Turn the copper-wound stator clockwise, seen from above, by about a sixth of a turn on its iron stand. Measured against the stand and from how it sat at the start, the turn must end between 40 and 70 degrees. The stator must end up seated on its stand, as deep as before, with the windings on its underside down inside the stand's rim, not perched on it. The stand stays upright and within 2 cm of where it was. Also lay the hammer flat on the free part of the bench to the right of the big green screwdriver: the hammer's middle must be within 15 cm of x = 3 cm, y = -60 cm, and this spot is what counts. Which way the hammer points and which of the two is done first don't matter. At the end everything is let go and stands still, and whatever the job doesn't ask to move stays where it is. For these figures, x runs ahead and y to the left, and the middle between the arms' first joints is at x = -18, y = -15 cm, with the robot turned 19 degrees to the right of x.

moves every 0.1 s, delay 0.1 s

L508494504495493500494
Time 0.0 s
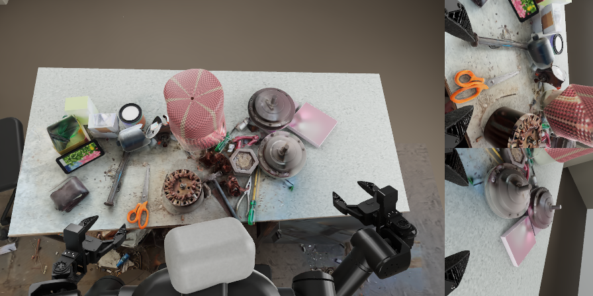C566 R603769331471557576593499537093e566764231 L410775306526560576596497471092e414734179

L516488509491486501494
L524475517492486502489e473567581
L521479513489485504491e431533579
L523475514487483506488e404498577
L527474509482481506491e385472586
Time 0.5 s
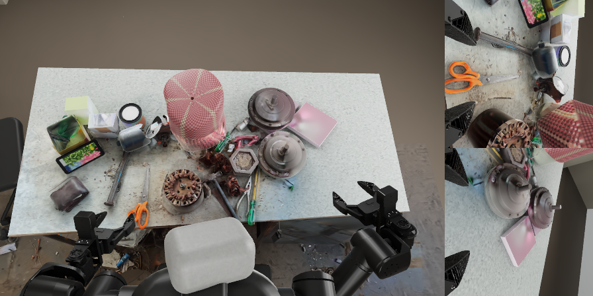C566 R603769331471557576593499537093e566764231 L417771312511566574599492492080e401742195

L531476503477477505488e378456608
L531484495470473504491e370424637
L529498486462469504488e371369676
L521516475456470504491e401353682
L494535464455472511494e436364651
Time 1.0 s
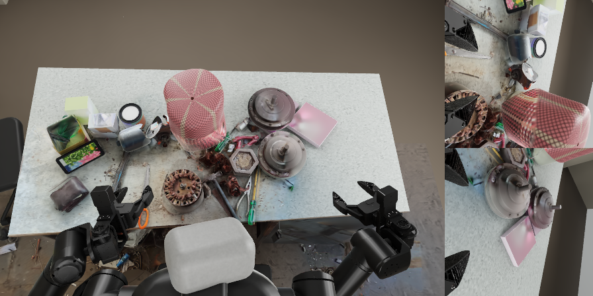C566 R603769331471557576593499537093e566764231 L441751326514564575597477501064e373731223

L464543461460471520500e465384611
L456535475468471516495e489415583
L460524483477474513495e499435562
L460517488482475514500e502433555
L468513494482471511500e515420574
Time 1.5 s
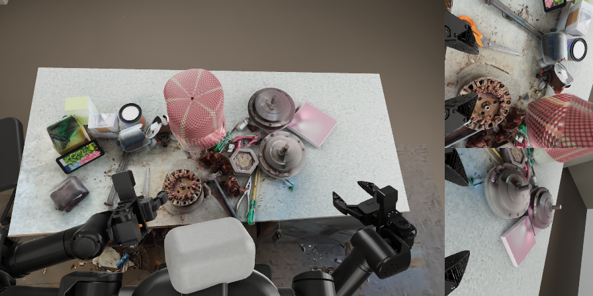C566 R603769331471557576593499537093e566764231 L444759320503584554597485518058e363709256

L477510500481467507495e525418582
L483509505479462505495e533417588
L483508511478459505492e541415590
L483507516478457506494e546416586
L483507522480457507492e549423578
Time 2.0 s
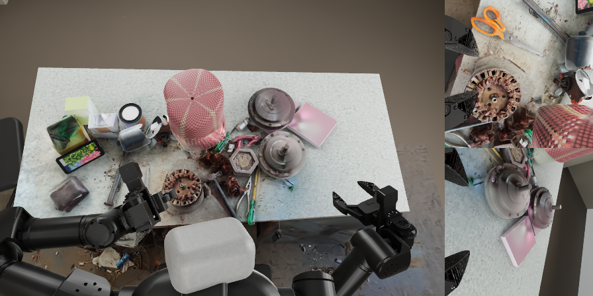C566 R603769331471557576593499537093e566764231 L453762318503593535589481542050e370701275

L487504527483460506495e548439564
L498501528488467503492e541465546
L516499524494479498494
L515501509496491496500
L515502508497492496494
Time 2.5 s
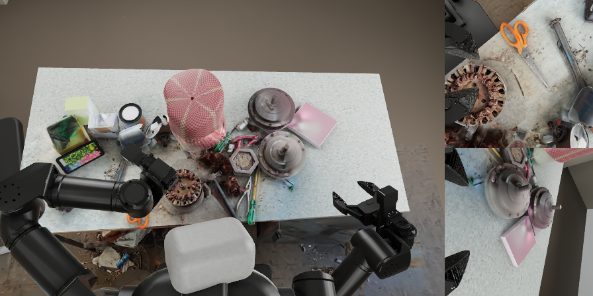C566 R603769331471557576593499537093e566764231 L454764327491599513560495580041e385689296

L515503507495490495495
L517503508495490495500e512521510
L509501506498494497500e507518505
L509503502498495497495
L508502503497495498500
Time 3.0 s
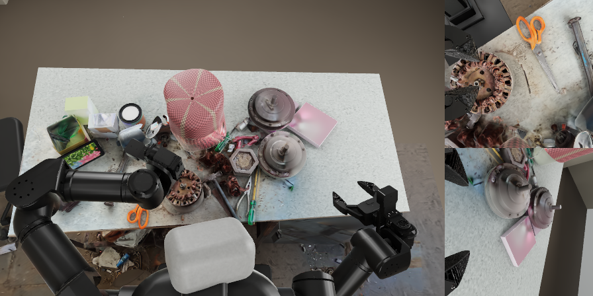C566 R603769331471557576593499537093e566764231 L460765330496600506548497588036e389694299

L509501503497495498500
L507501503498496498500
L506501502498497498500e504511502
L505501503498496498500e504511502
L506502502498496498500
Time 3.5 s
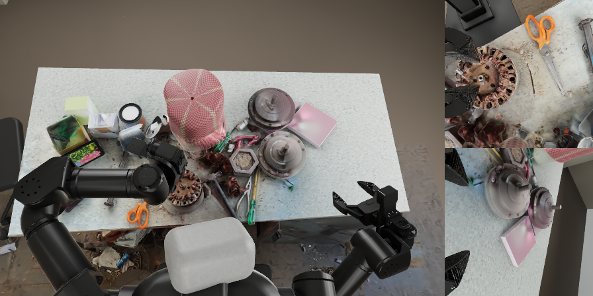C566 R603769331471557576593499537093e566764231 L463765332499600502541499591033e392697301

L506501501498497499500
L504501501
hold
hold
hold
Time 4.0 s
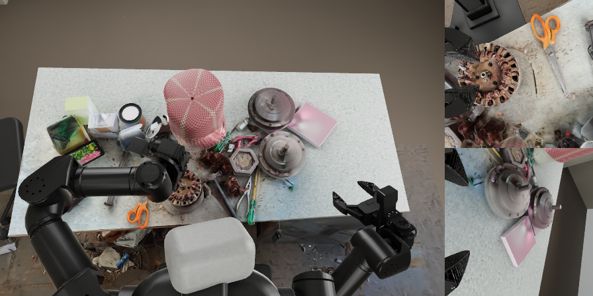C566 R603769331471557576593499537093e566764231 L464766332500600500539500592033e393699302

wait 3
L500509500
L501517500
L500519499
L500515500
L500512501
L500510501e500511498
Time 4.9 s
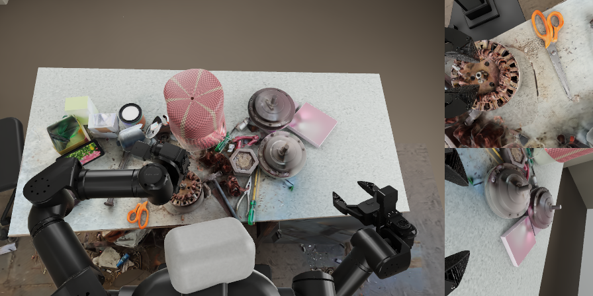C566 R603769331471557576593499537093e566764231 L465773332500600500539500592033e394703301

L500508500e500510498
L500505499
L500504500
L500505501
L500506501
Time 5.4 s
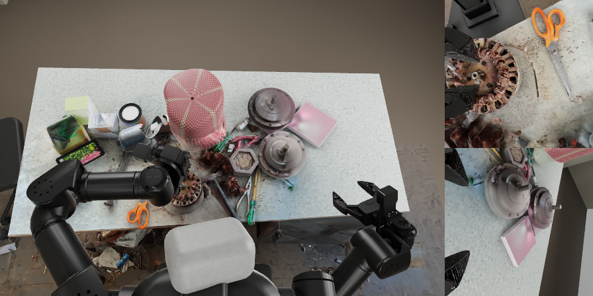C566 R603769331471557576593499537093e566764231 L465776332500600499539501592033e394705301

L500506501
L500505501
L500503501501499500468
L500501501501499500468
L500500500500500500477
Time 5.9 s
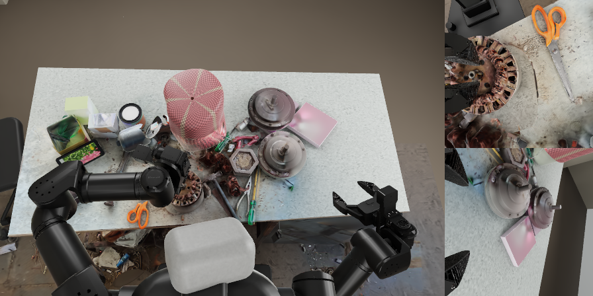C566 R603769331471557576593499537093e566764231 L465777333500600501538499593013e394706301

L500500498499501500489
L500501498499500500489
L499501498500500500489
hold
hold
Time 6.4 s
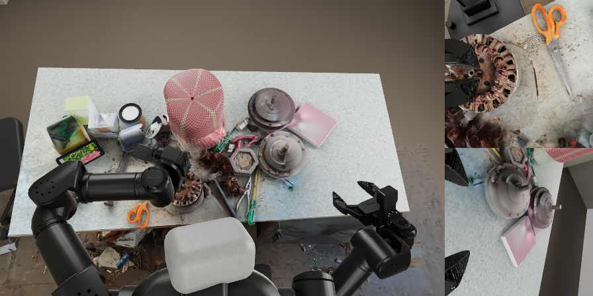C566 R603769331471557576593499537093e566764231 L465777333500600501538499592013e394706301

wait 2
L500498499
L500495499
L499494499
L500493499
L500493499500508500490
L500495500500516500490
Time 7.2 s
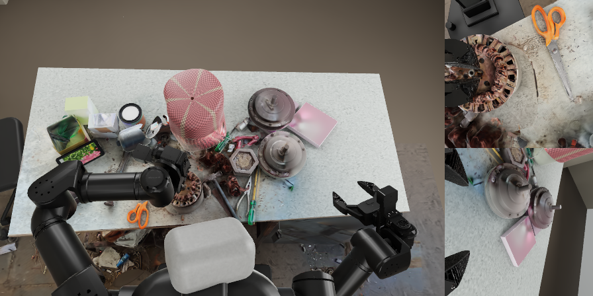C566 R603769331471557576593499537093e566764231 L465776332500600500543500590013e393706300

L499496501500518500490
L497496503500517500490
L497496504501517500490
L497496504501518500490
L498496505501518500490
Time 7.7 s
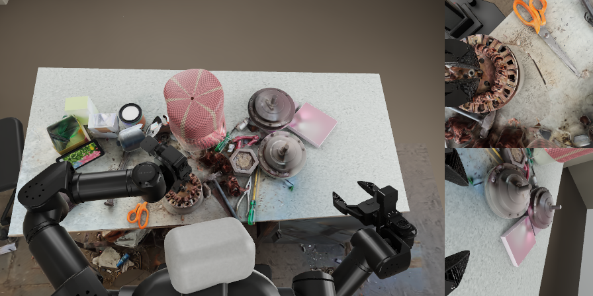C566 R603769331471557576593499537093e566764231 L465776331500600499571501570013e389704298

L499496505501518500490
L498496504501518500490
L498496504501517500490
L498497504501517500490
L498497504501518500490
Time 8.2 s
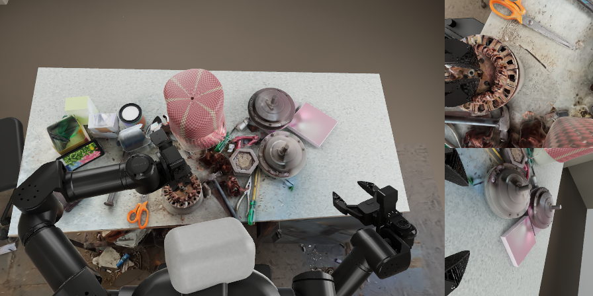C566 R603769331471557576593499537093e566764231 L465776331500600499590500543013e387702297

L498496505501518500490
L498496505501518500490
L499498505501510500490
L499500505
L499501505
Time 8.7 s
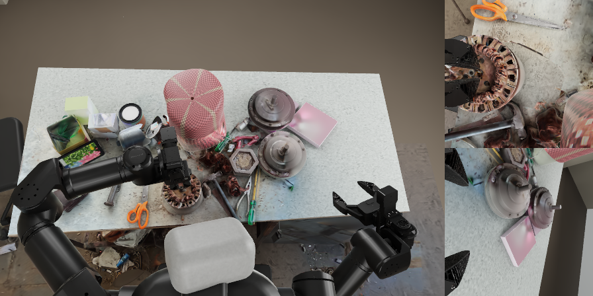C566 R603769331471557576593499537093e566764231 L464777331500600499598501522013e388701297

L500501504
L501503504e501492502
L501502504e501490502
L500502504
L500501503
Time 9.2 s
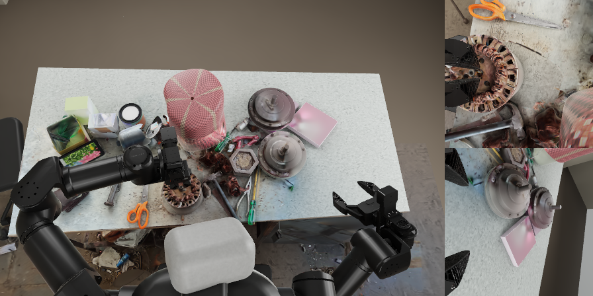C566 R603769331471557576593499537093e566764231 L465777332500600499598500521013e388699298

L500501503
L500502503
L500502503
L500501503
L500501503
L500502503
L500502503
L500501503
L500501503
L500502503
L500502503
L500501503501500500523
L500501503501500500523
L500501503501500500519
L501500502501500499508
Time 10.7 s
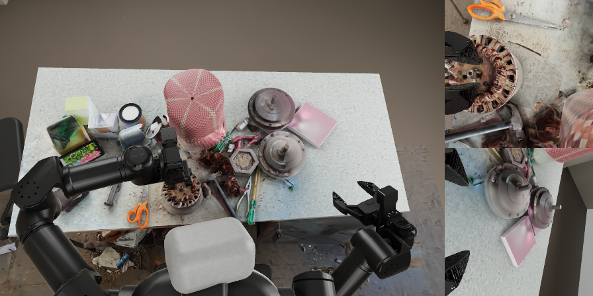C566 R603769331471557576593499537093e566764231 L464778332500600500598501521032e388699298

hold
hold
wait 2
L500485500
L500471500
L491465500503502500500
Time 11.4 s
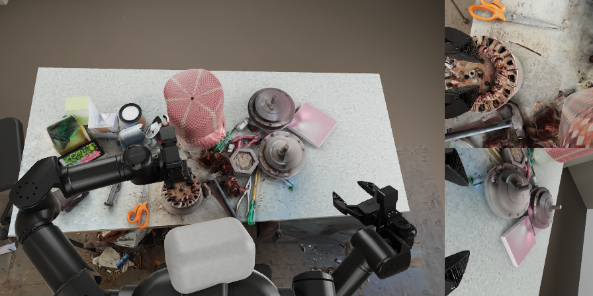C566 R603769331471557576593499537093e566764231 L464773332500600499598500521034e386697296

L482468497505504500500
L472479494506507500507
L467487493507509500507
L464492492508508501506
L478495494505505500500
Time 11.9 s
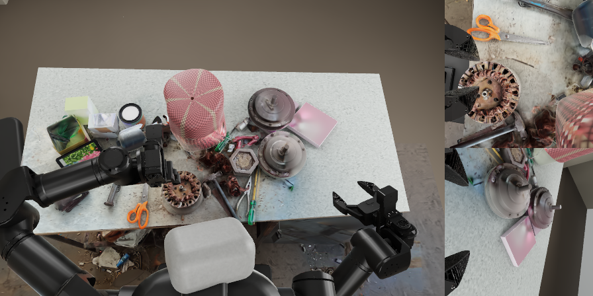C566 R603769331471557576593499537093e566764231 L451763329500599511600499509040e376692286

L479495494505505500506
L472494493507508500505e479492469
L467493492507508500500e477493463
L476495494505505501500
L481496495504504500506
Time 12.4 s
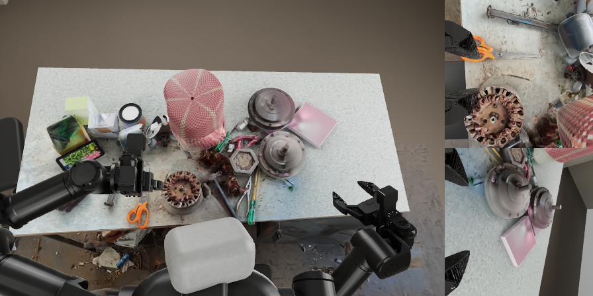C566 R603769331471557576593499537093e566764231 L438761326501598520600499497045e366691272

L483496495504504500505
L483496497504503500500
L487496497503503500500
L489497498503503500500
L492497499502502500500
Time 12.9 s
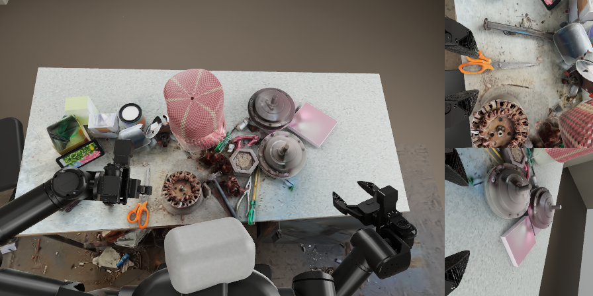C566 R603769331471557576593499537093e566764231 L431760324503597526600500490049e362691263

L493498499501502500500
L495498499
L494498500502501500500
L495498500
L495498499502501500500
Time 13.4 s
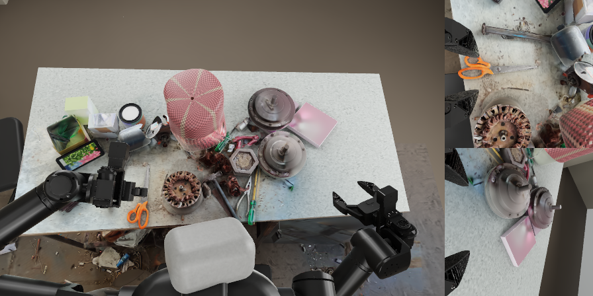C566 R603769331471557576593499537093e566764231 L428759323503596528599500488049e361691260

L496498499
L498498500
hold
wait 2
R499499501e500500500
R498498505501500499500e501500500
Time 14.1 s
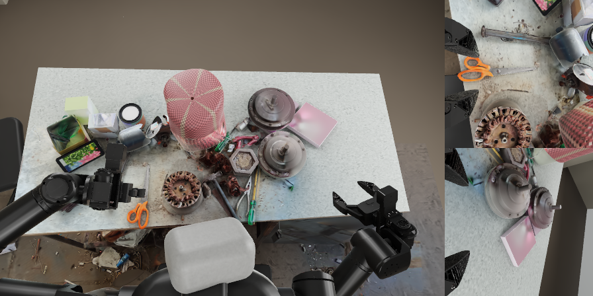C566 R603769331470557576593499537093e566764231 L427759323503596529599501487049e361691258

R496495511503499498500e503499500
R492492516504498498500e504499500
R488491520504498497500e506498500
R484489525505498497500e507498500
R479487527506497497500e507498500
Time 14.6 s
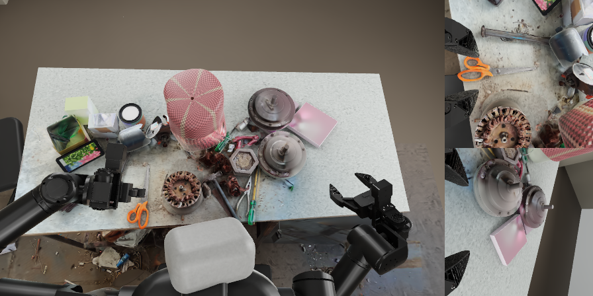C566 R599765340472553580592492537093e568764231 L427759323503596529599500487049e361691258

R475487529507497498500e508498500
R471486530507496498500e509497500
R466488529507496499500e510497500
R461488528507497499500e510497499
R456491525505497500500e511496499
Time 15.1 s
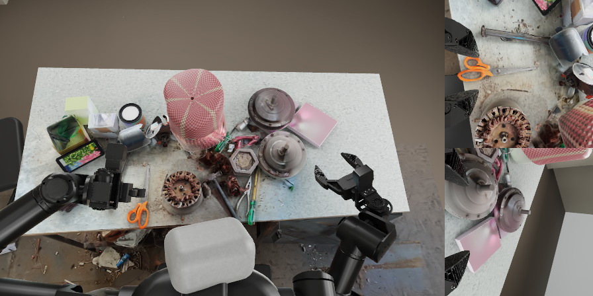C566 R585758355470542585591485539093e573762231 L427759323503596529599500487049e361691258

R452493522505496501500e512496500
R449496518504496501500e511496500
R447501513502496502500e511495500
R444504509501497503500e512495500
R444510503499497503500e512495499
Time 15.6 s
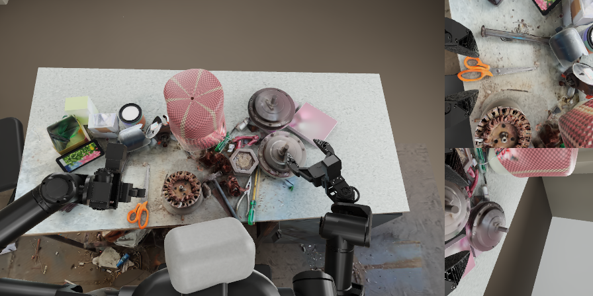C566 R560755365466535587590485542093e578760231 L427759323503596529599500487049e361691258

R444514496497497503500e511495499
R446518491496498503500e511494498
R447522485495498502500e511494497
R450526479493498501500e511494497
R454528474492498501500e510494498
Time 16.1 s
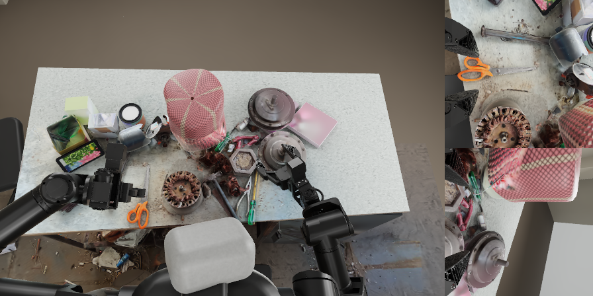C566 R535764360462540584589492544093e584757230 L427759323503596529599500487049e361691258

R458529471492498500500e510494497
R462531467491499499500e510494497
R466531463491499499500e509494497
R470530461491498499500e509494496
R476529461490498498500e508495497
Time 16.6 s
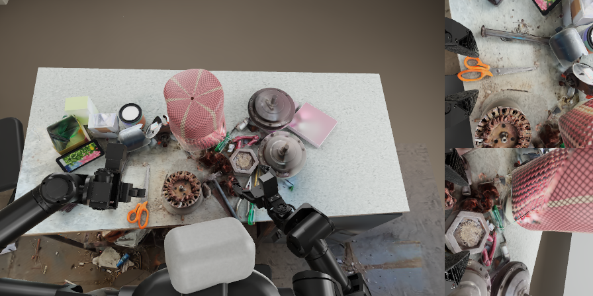C566 R517779344462552576589498545093e589754229 L427759323503596529599500487049e361691258

R480526463491499497500e507495499
R484522465492499497500e506496499
R487519467493498497500e506496498
R491516472494498497500e505496498
R493513476495499498500e504497498
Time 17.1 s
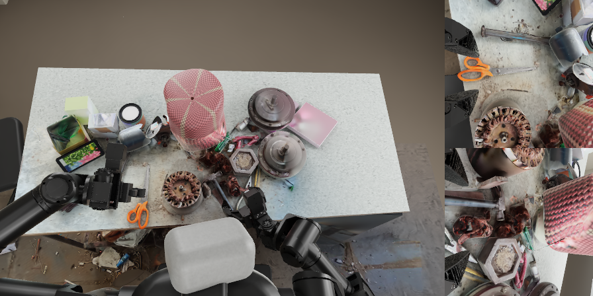C566 R510790328464564568588500547093e592752229 L427759323503596529599500487049e361691258

R495509483497499499500e503498499
R496506489498499499500e502499499
R499503495e500500501
R499500498
hold
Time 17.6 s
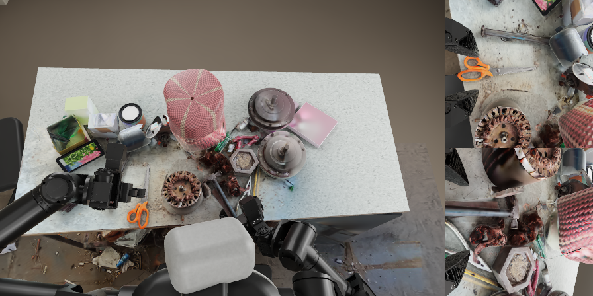C566 R509793323465567566588500547093e592752228 L427759323503596529599500487049e361691258

hold
hold
R496504502500500500476
R492508505500500500476
R492508506500500500480
R491508506500500500468
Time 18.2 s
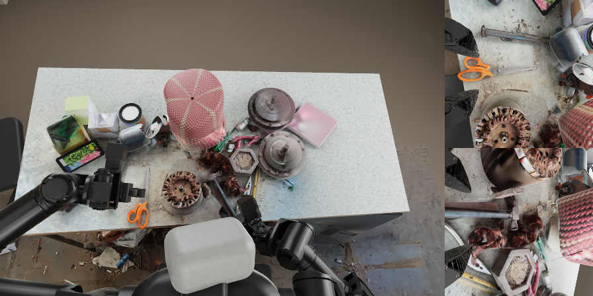C566 R507795325465567566588500547070e591753229 L427759323503596529599500487049e361691258

R491509506500500500475
R491508505500500501481
R493508505500500501477
R493509505500500500483
R494509505500500500488
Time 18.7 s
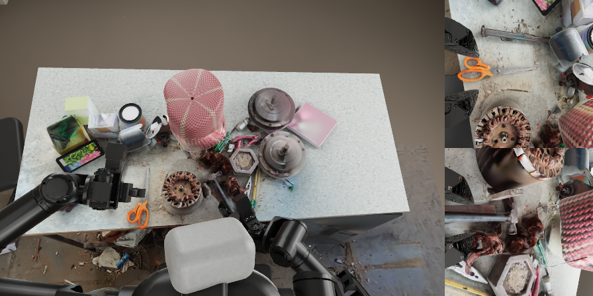C566 R504799327465567566588500547034e588755231 L427759323503596529599500487049e361691258

R495505504500500500495
R497506504
R497506505
R497507504
R497506504
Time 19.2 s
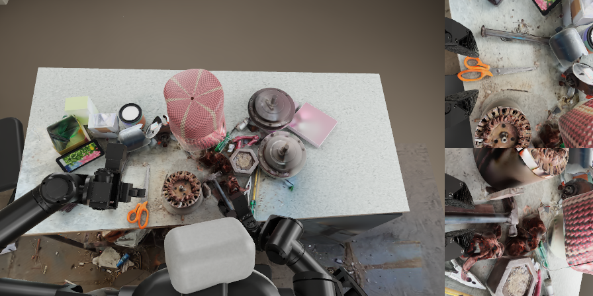C566 R502802330465567566588500547030e586756233 L427759323503596529599500487049e361691258

R497505503
R497504503
R497504503
R498504503
R498505503
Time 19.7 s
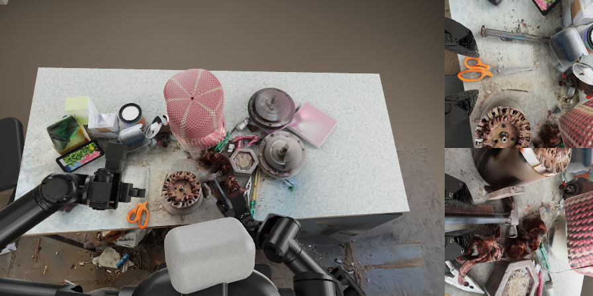C566 R501804331465567566588500547030e585757234 L427759323503596529599500487049e361691258

R498504503
R498504503
R498504503
R498504503
R498504503
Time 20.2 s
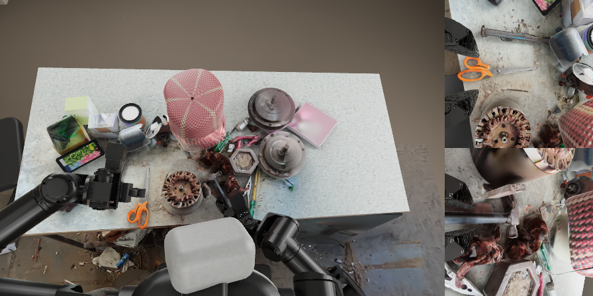C566 R500806332465567566588500547030e584757235 L427759323503596529599500487049e361691258

R498504503
R498504502
R498503501500500500493
R499502501500500500493
R499501501500500500472
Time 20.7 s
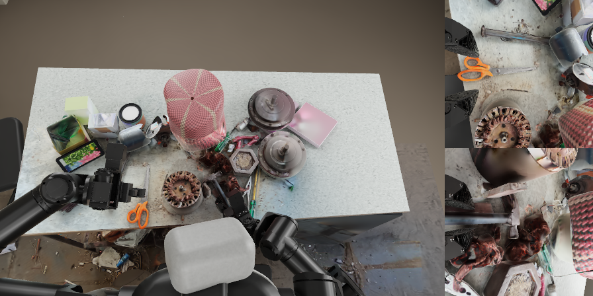C566 R500808333465567566588500547025e583758236 L427759323503596529599500487049e361691258

R500501501500500500476
R500501500500500500482
R500501500500500500482
R500501500500500500482
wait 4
R499495501
R499489502
R499489502
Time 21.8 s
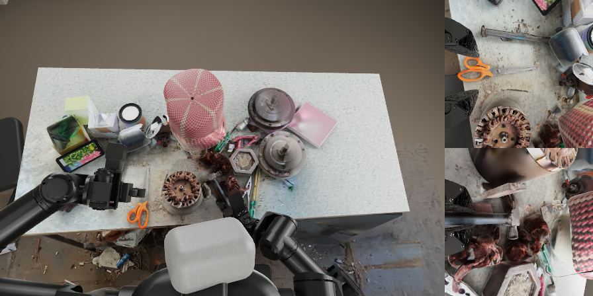C566 R500807333466568565588500547019e583758236 L427759323503596529599500487049e361691258

R498485505
R497480507
R496476509
R497480508
R498481509502501501490
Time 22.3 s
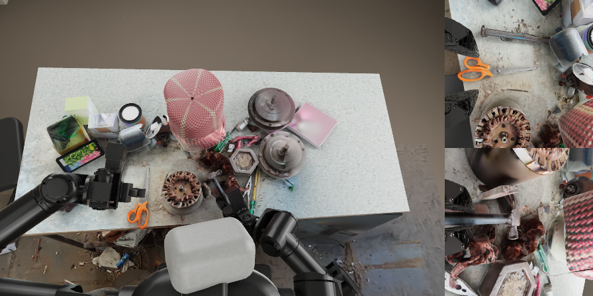C566 R499802334466568565588500547019e581759238 L427759323503596529599500487049e361691258

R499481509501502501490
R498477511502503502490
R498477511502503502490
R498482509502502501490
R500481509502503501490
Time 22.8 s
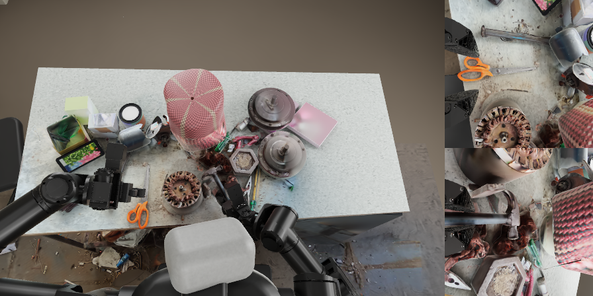C566 R499797336468568566590500544019e577761240 L427759323503596529599500487049e361691258

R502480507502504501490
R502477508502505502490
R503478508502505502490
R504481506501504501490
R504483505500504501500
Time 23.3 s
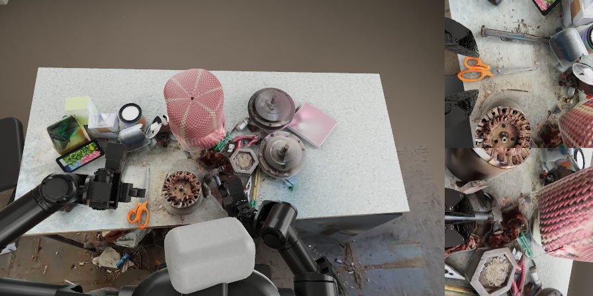C566 R501789339473568568593500537000e572762241 L427759323503596529599500487049e361691258

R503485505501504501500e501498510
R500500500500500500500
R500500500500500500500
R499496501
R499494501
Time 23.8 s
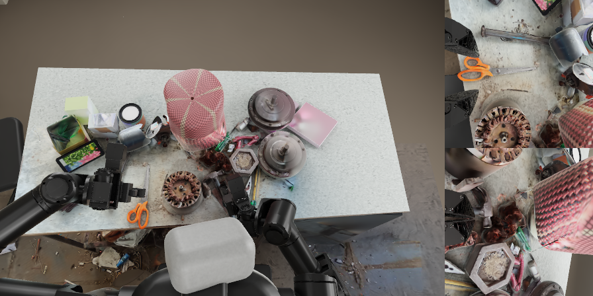C566 R502786340474567569594501534000e571762243 L427759323503596529599500487049e361691258

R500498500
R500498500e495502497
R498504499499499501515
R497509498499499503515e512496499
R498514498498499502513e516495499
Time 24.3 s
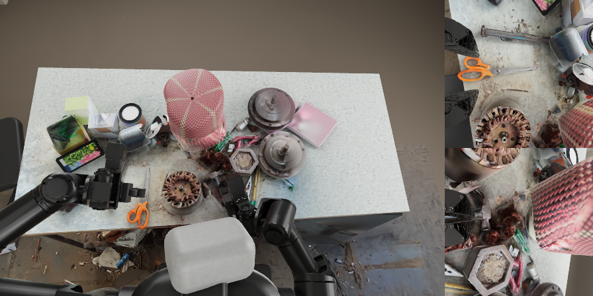C566 R501787340472567569594504534010e571763243 L427759323503596529599500487049e361691258

R498515496498498501505
R495513497498497502516
R498514498498498501515
R497516498497498501512
R497513498498498502500
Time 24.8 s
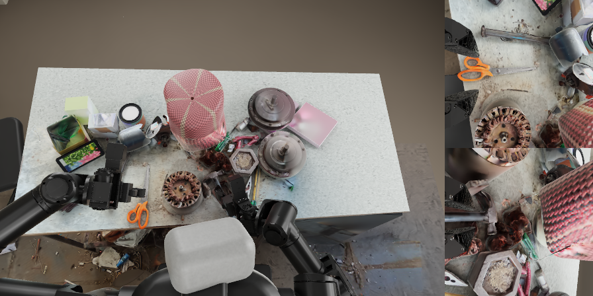C566 R499794339468569565592508538028e576761242 L427759323503596529599500487049e361691258

R498512499
R498512499
R497512499
R498510500
R498509500
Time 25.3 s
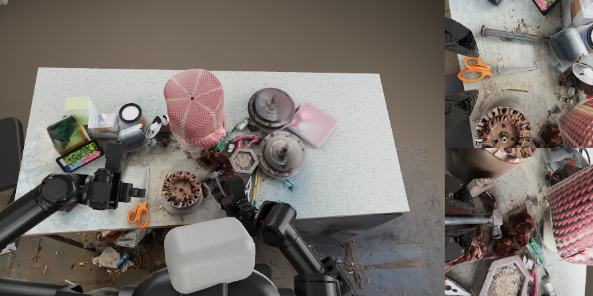C566 R498800339467569565592509538029e577761241 L427759323503596529599500487049e361691258

R498508499
R498507499
R498507500
R498507500
R499504500
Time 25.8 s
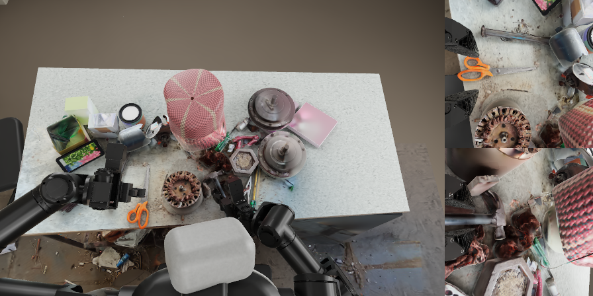C566 R497803340467569565592509538029e577761241 L427759323503596529599500487049e361691258

R499503500
R499504501
R500506500
R500506500
R500503500
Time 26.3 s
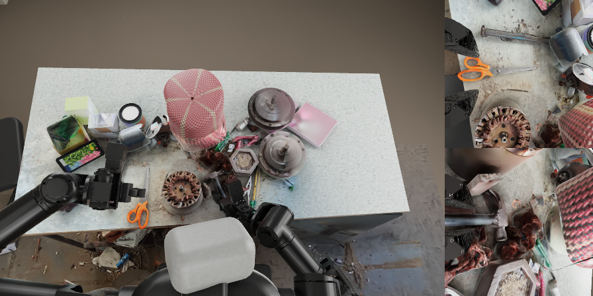C566 R497805340467568565592509538029e577761241 L427759323503596529599500487049e361691258

R500504500
R500504501
R500506500
R500506500
R500504500
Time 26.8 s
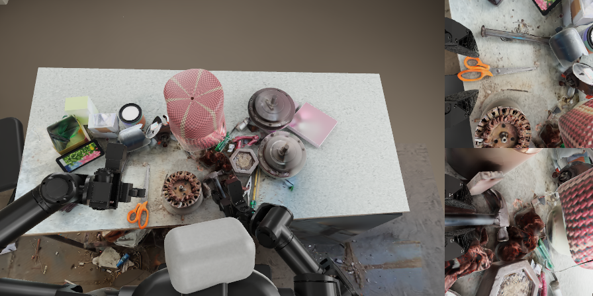C566 R496807340466568565592509538029e577761241 L427759323503596529599500487049e361691258

R501503500500500499492
R502503501500500500492
R501503501500500500473
R501502500500500499476
R501502499500500499482
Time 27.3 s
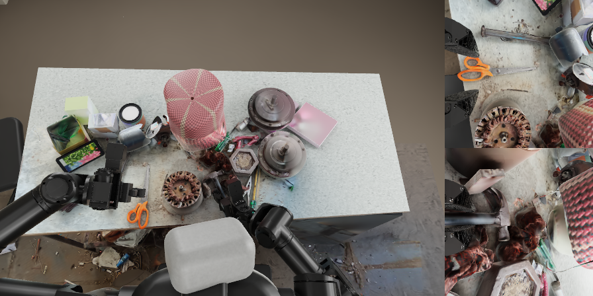C566 R497808340466568565592509538020e577761241 L427759323503596529599500487049e361691258

R501502499499500499482
R501502499499500500482
R501502499
R501502499
hold
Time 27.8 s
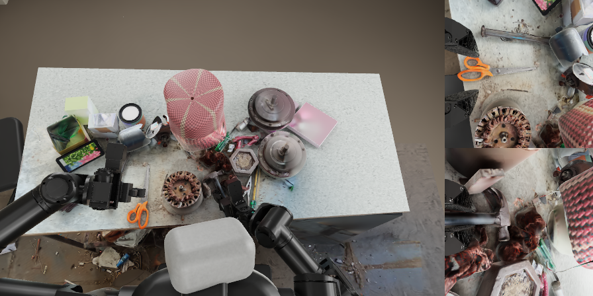C566 R497808340466568565592509538020e577761241 L427759323503596529599500487049e361691258

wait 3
R500499500
R500496500
R500493501
R499491501
R498488503
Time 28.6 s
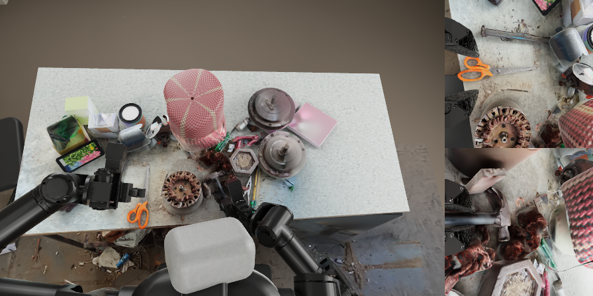C566 R497808340467570563592509538020e577761241 L427759323503596529599500487049e361691258

R497485504
R497486505
R496487506503500502490
R496488506503500501490
R496488506
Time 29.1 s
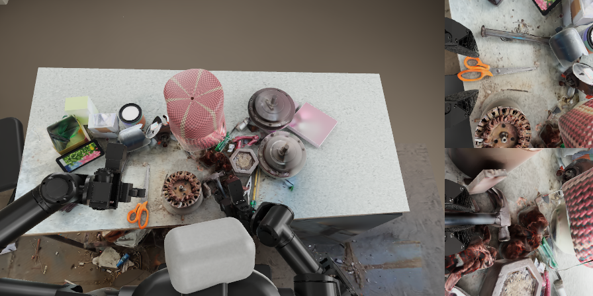C566 R498807339468571563592508538020e576761241 L427759323503596529599500487049e361691258

R495489505
R495488506503500502490
R496492504
R498496502
R499498501
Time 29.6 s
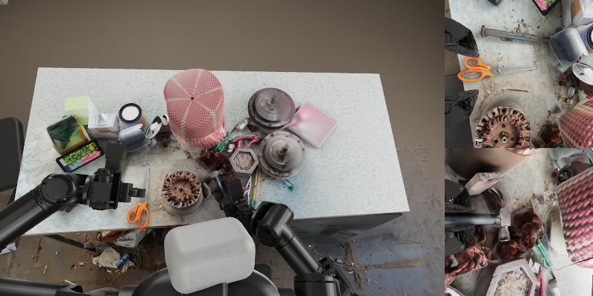C566 R497805340467569564592508538020e576761242 L427759323503596529599500487049e361691258

R499498501
hold
hold
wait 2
R500494500
R500488500
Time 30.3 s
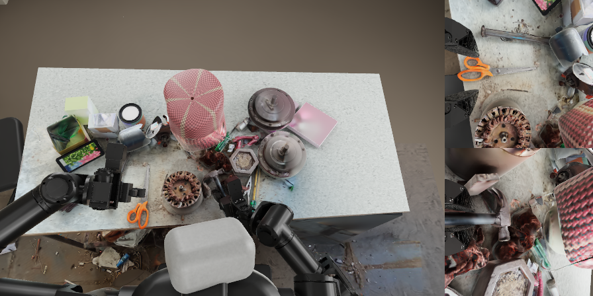C566 R497804340467569564592508538020e576761242 L427759323503596529599500487049e361691258

R500484502
R502484504
R502484504500501501490
R502484504
R502484504500502500490
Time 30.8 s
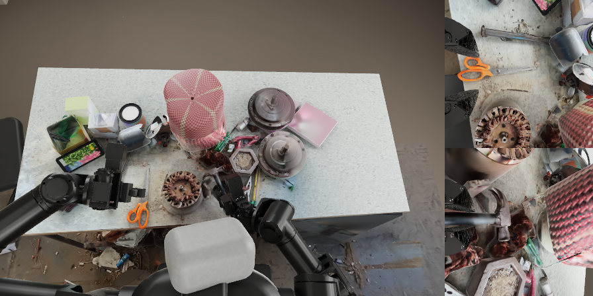C566 R497796341467569564592509538020e574761244 L427759323503596529599500487049e361691258

R502489504
R503489503
R507489502500502500490
R508487504500504500490
R508487503500504501490
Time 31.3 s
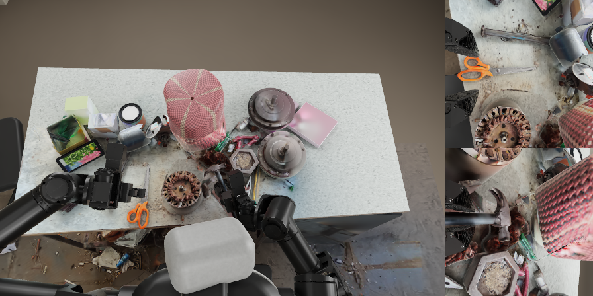C566 R499790342470569566594508534020e572762245 L427759323503596529599500487049e361691258

R507488502e502499504
R511493501500504500490e507498500
R515497500500505499490
R516499499500506500490
R516500498500506500490
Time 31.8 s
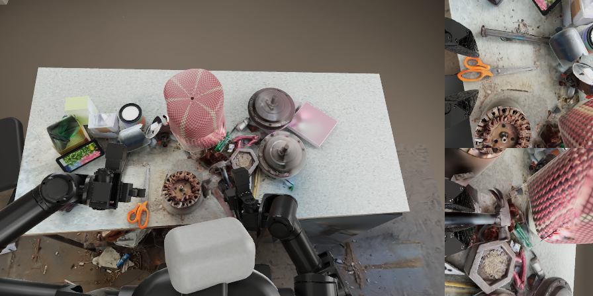C566 R504786343474569568596509527020e572762244 L427759323503596529599500487049e361691258

R516500498499506500490
R516499498499506500490
R515499498500505500490
R515500497500505500490
R516501497499506500490
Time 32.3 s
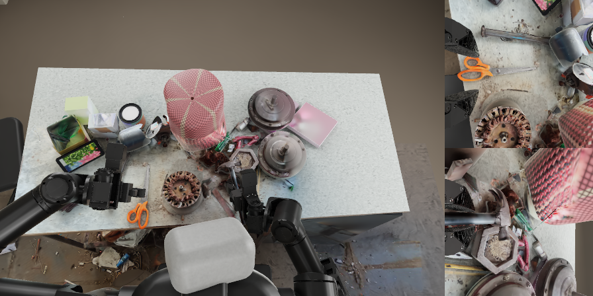C566 R512786342481569570598509518020e573762240 L427759323503596529599500487049e361691258

R517501497499506500490
R515500497500506500490e507498491
R516501497500506500490e507498491
R515502496499505500490
R516501496499505500490
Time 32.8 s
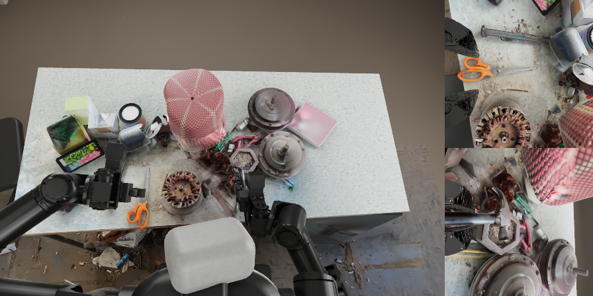C566 R519785341488569572599509507020e574762236 L427759323503596529599500487049e361691258

R511500498500503500490
R510502498500504500490
R514502497500506500490
R517502497499507499490
R516502496499506499490
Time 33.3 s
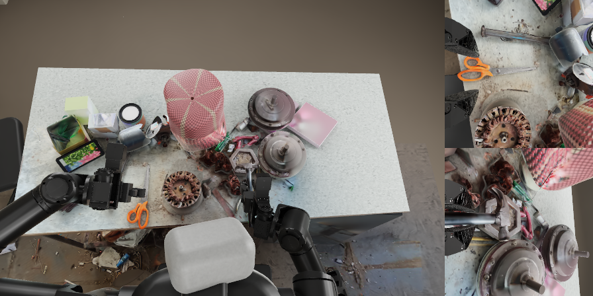C566 R526785340495569572600509498020e574762232 L427759323503596529599500487049e361691258

R515501497500506500490
R516502496500507500490
R511502497499505500490
R510502497499504500490
R513501497500505500490
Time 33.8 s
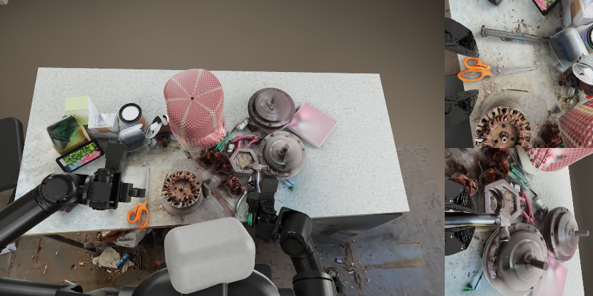C566 R532785339502569572599509489020e573762228 L427759323503596529599500487049e361691258

R517502497500507500490
R516503496499507500490
R516502496499506500490e503498493
R516502496500506500490e504498493
R511502497500504499490
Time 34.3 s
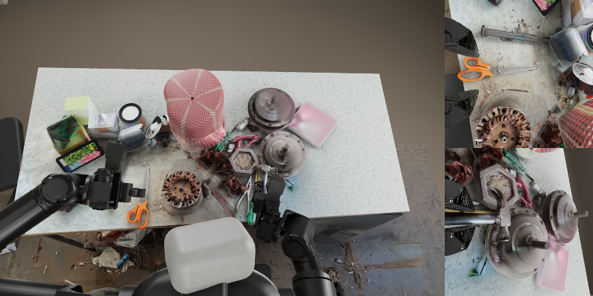C566 R539785338509569572597510478020e573762224 L427759323503596529599500487049e361691258

R511503496499504499490
R513502497499506500490
R516502497500507500490
R516502496500506500490
R516502495499506499490
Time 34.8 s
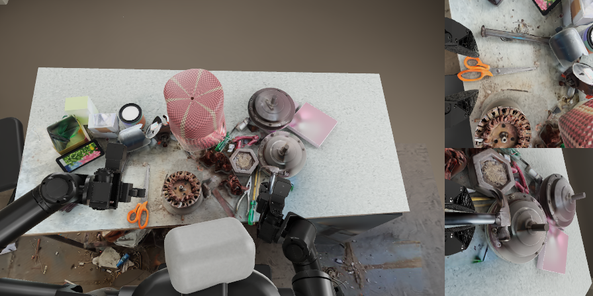C566 R545786337516569571595510469020e572761222 L427759323503596529599500487049e361691258

R516502496499507499490
R510501498500504500490
R511502498500504500490
R514502497500506500490
R517503496500507500490
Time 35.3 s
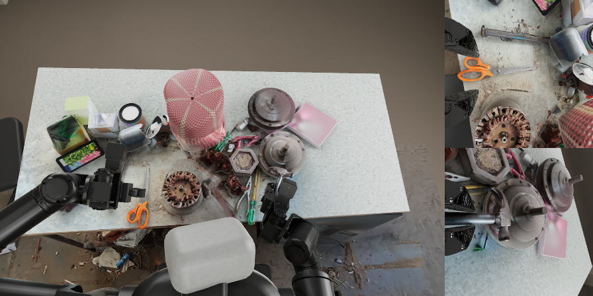C566 R552786336523569569591510460020e571761219 L427759323503596529599500487049e361691258

R517504496499507500490
R517503497499507499490
R516503497499507499490e503499498
R516504497500506500490e505498497
R515506497499505500490
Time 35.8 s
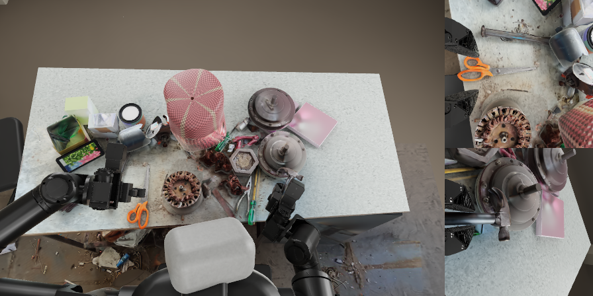C566 R559787335531569566585510449020e570761218 L427759323503596529599500487049e361691258

R516507497499505499490
R517505498499506499490
R516506498499506500490
R517505499500506500490
R515505499500505499490
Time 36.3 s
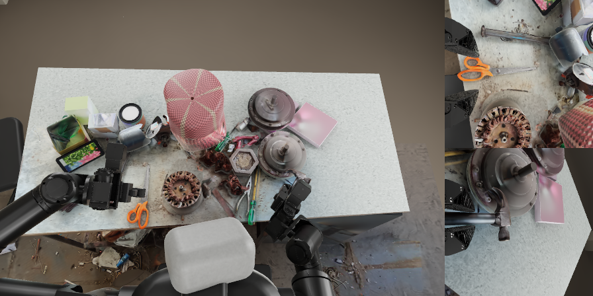C566 R566789334537569562580510441020e570761217 L427759323503596529599500487049e361691258

R515506498499505499490
R515507499499505500490
R517507499499505500490e506498501
R516506500500505499490e507498501
R516506500499504499490
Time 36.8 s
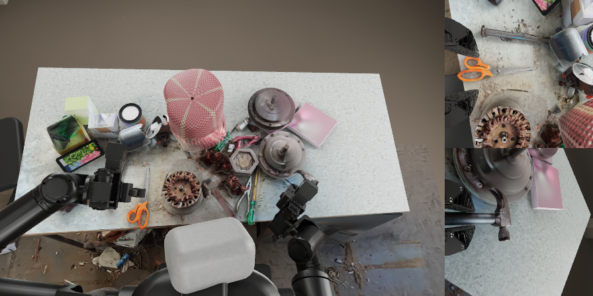C566 R574791334543569558574510434020e569761217 L427759323503596529599500487049e361691258

R515507500499504499490
R517506500500505499490
R516506500500505500490
R515507500499504500490
R515507501499504499490
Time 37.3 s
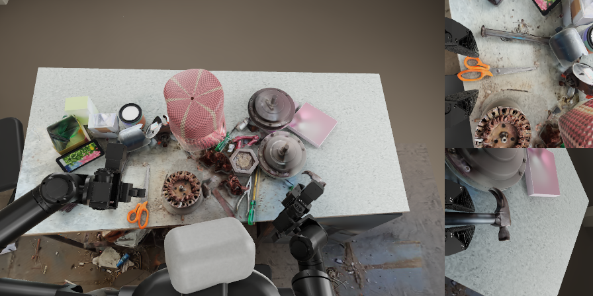C566 R580794334547569555569509429020e570761217 L427759323503596529599500487049e361691258

R515507502500505500490
R515508501500505500490
R515508501500505499490e505499503
R514507501500505499490e506499504
R513507500499504499490
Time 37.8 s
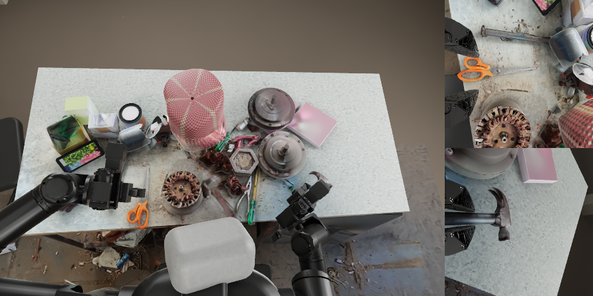C566 R587797335552569551563510423020e570762219 L427759323503596529599500487049e361691258

R511506500499503499490
R509507500
R506508500
R505509499
R504509499
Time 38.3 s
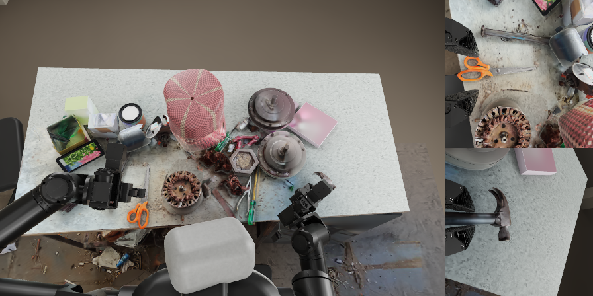C566 R590800335553569549561510421020e570762219 L427759323503596529599500487049e361691258

R504509499
R503508499e507497499
R502507498e508497499
R502507498
R502507498
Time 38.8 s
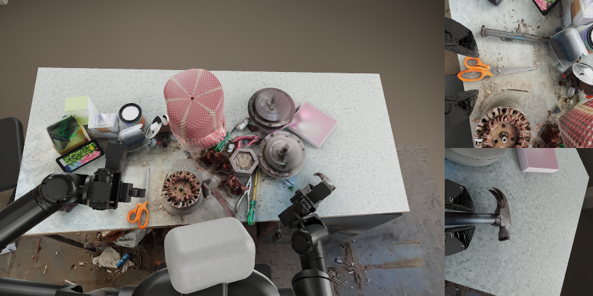C566 R591803335553569549560510421020e572761219 L427759323503596529599500487049e361691258

R502506499
R502506499
R502507499
R502507499
R501507498
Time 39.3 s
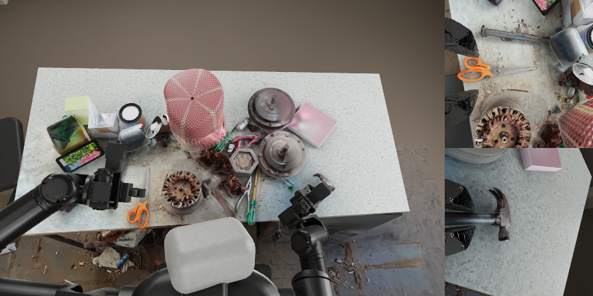C566 R591806336553569549561510421020e572761219 L427759323503596529599500487049e361691258

R501507498
R501507498e506498500
R502506498e507498500
R502504498
R501503498
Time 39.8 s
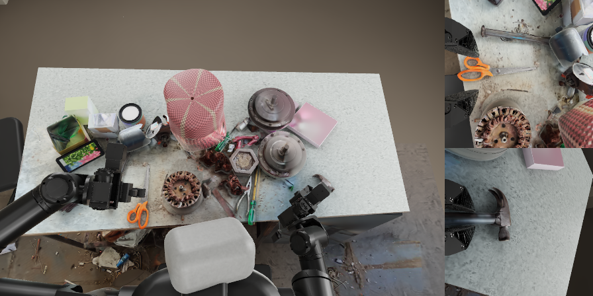C566 R591808335553569549560510421020e573761219 L427759323503596529599500487049e361691258

R501502499
R501502499
hold
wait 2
R501500499500500500520
R501500500500500500520
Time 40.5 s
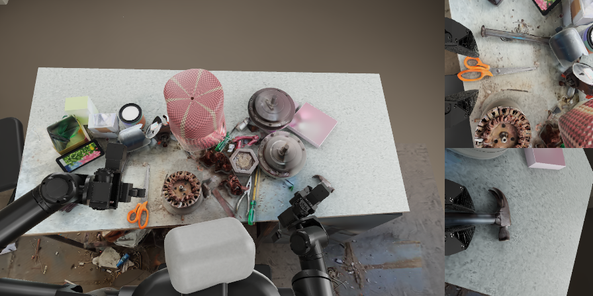C566 R591808335553569549561509421021e573761219 L427759323503596529599500487049e361691258

R500500500500500500517
R500501499500500500507
R499501499
R499502499
hold
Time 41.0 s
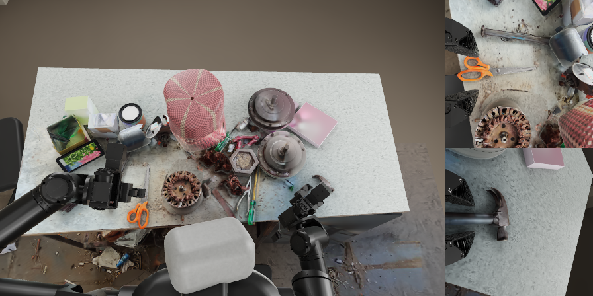C566 R591808335554569549561509421038e573760219 L427759323503596529599500487049e361691258

hold
R500495500
R500488500
R501484501
R501486501
R502487501500500500506
R503485501500500500506
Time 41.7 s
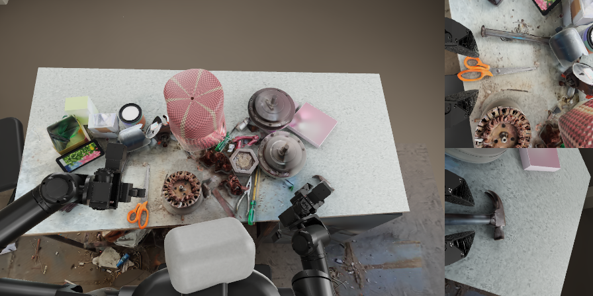C566 R591803335553569548561509421039e574760219 L427759323503596529599500487049e361691258

R504482502
R503483501
R503483501
R503486501
R504485501501500500507e496502503
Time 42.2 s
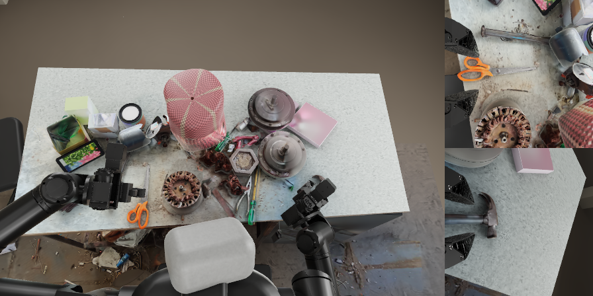C566 R592796335553569549561509421043e576760220 L427759323503596529599500487049e361691258

R504485501500500500507e495503503
R504483501501501500505
R504482501
R503483500
R504483501
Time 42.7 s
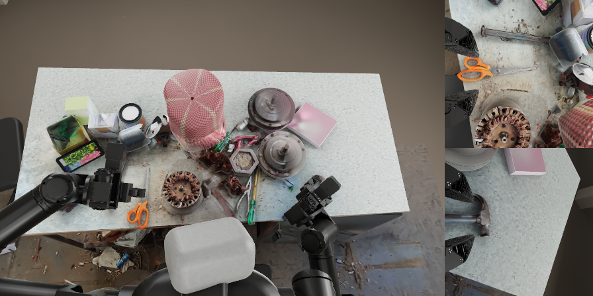C566 R593789334553569549561509421050e575760221 L427759323503596529599500487049e361691258

R503487502
R502493502e496502504
R501497501e495502502
R501498501
R501498501
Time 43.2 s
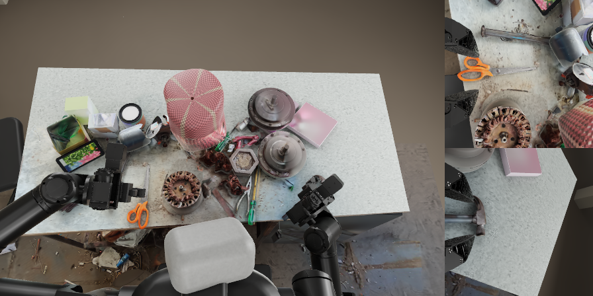C566 R594786334554569549561509421050e575761222 L427759323503596529599500487049e361691258

hold
hold
hold
hold
hold
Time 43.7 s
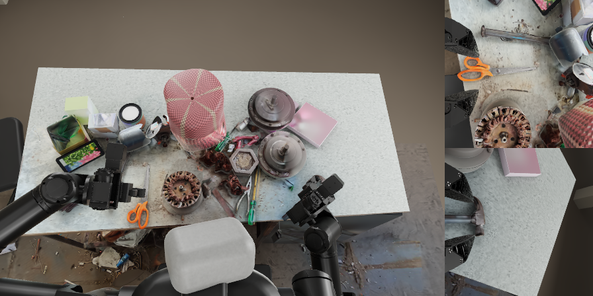C566 R594786335554569549561509421050e575761223 L427759323503596529599500487049e361691258

hold
hold
hold
hold
hold
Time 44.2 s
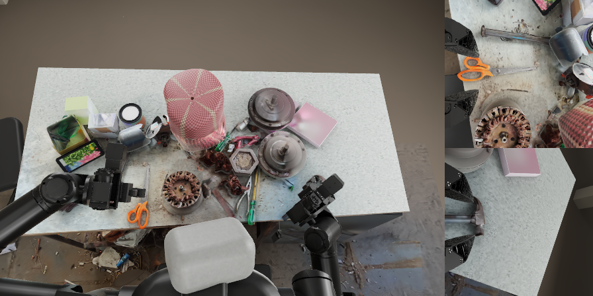C566 R594786335554569549561509421050e575761223 L427759323503596529599500487049e361691258

hold
hold
hold
hold
hold
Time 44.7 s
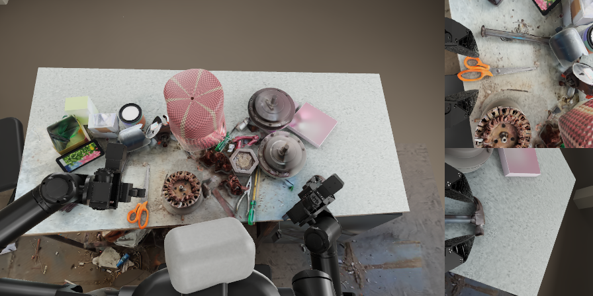C566 R594786335554569549561509421050e575761223 L427759323503596529599500487049e361691258

done
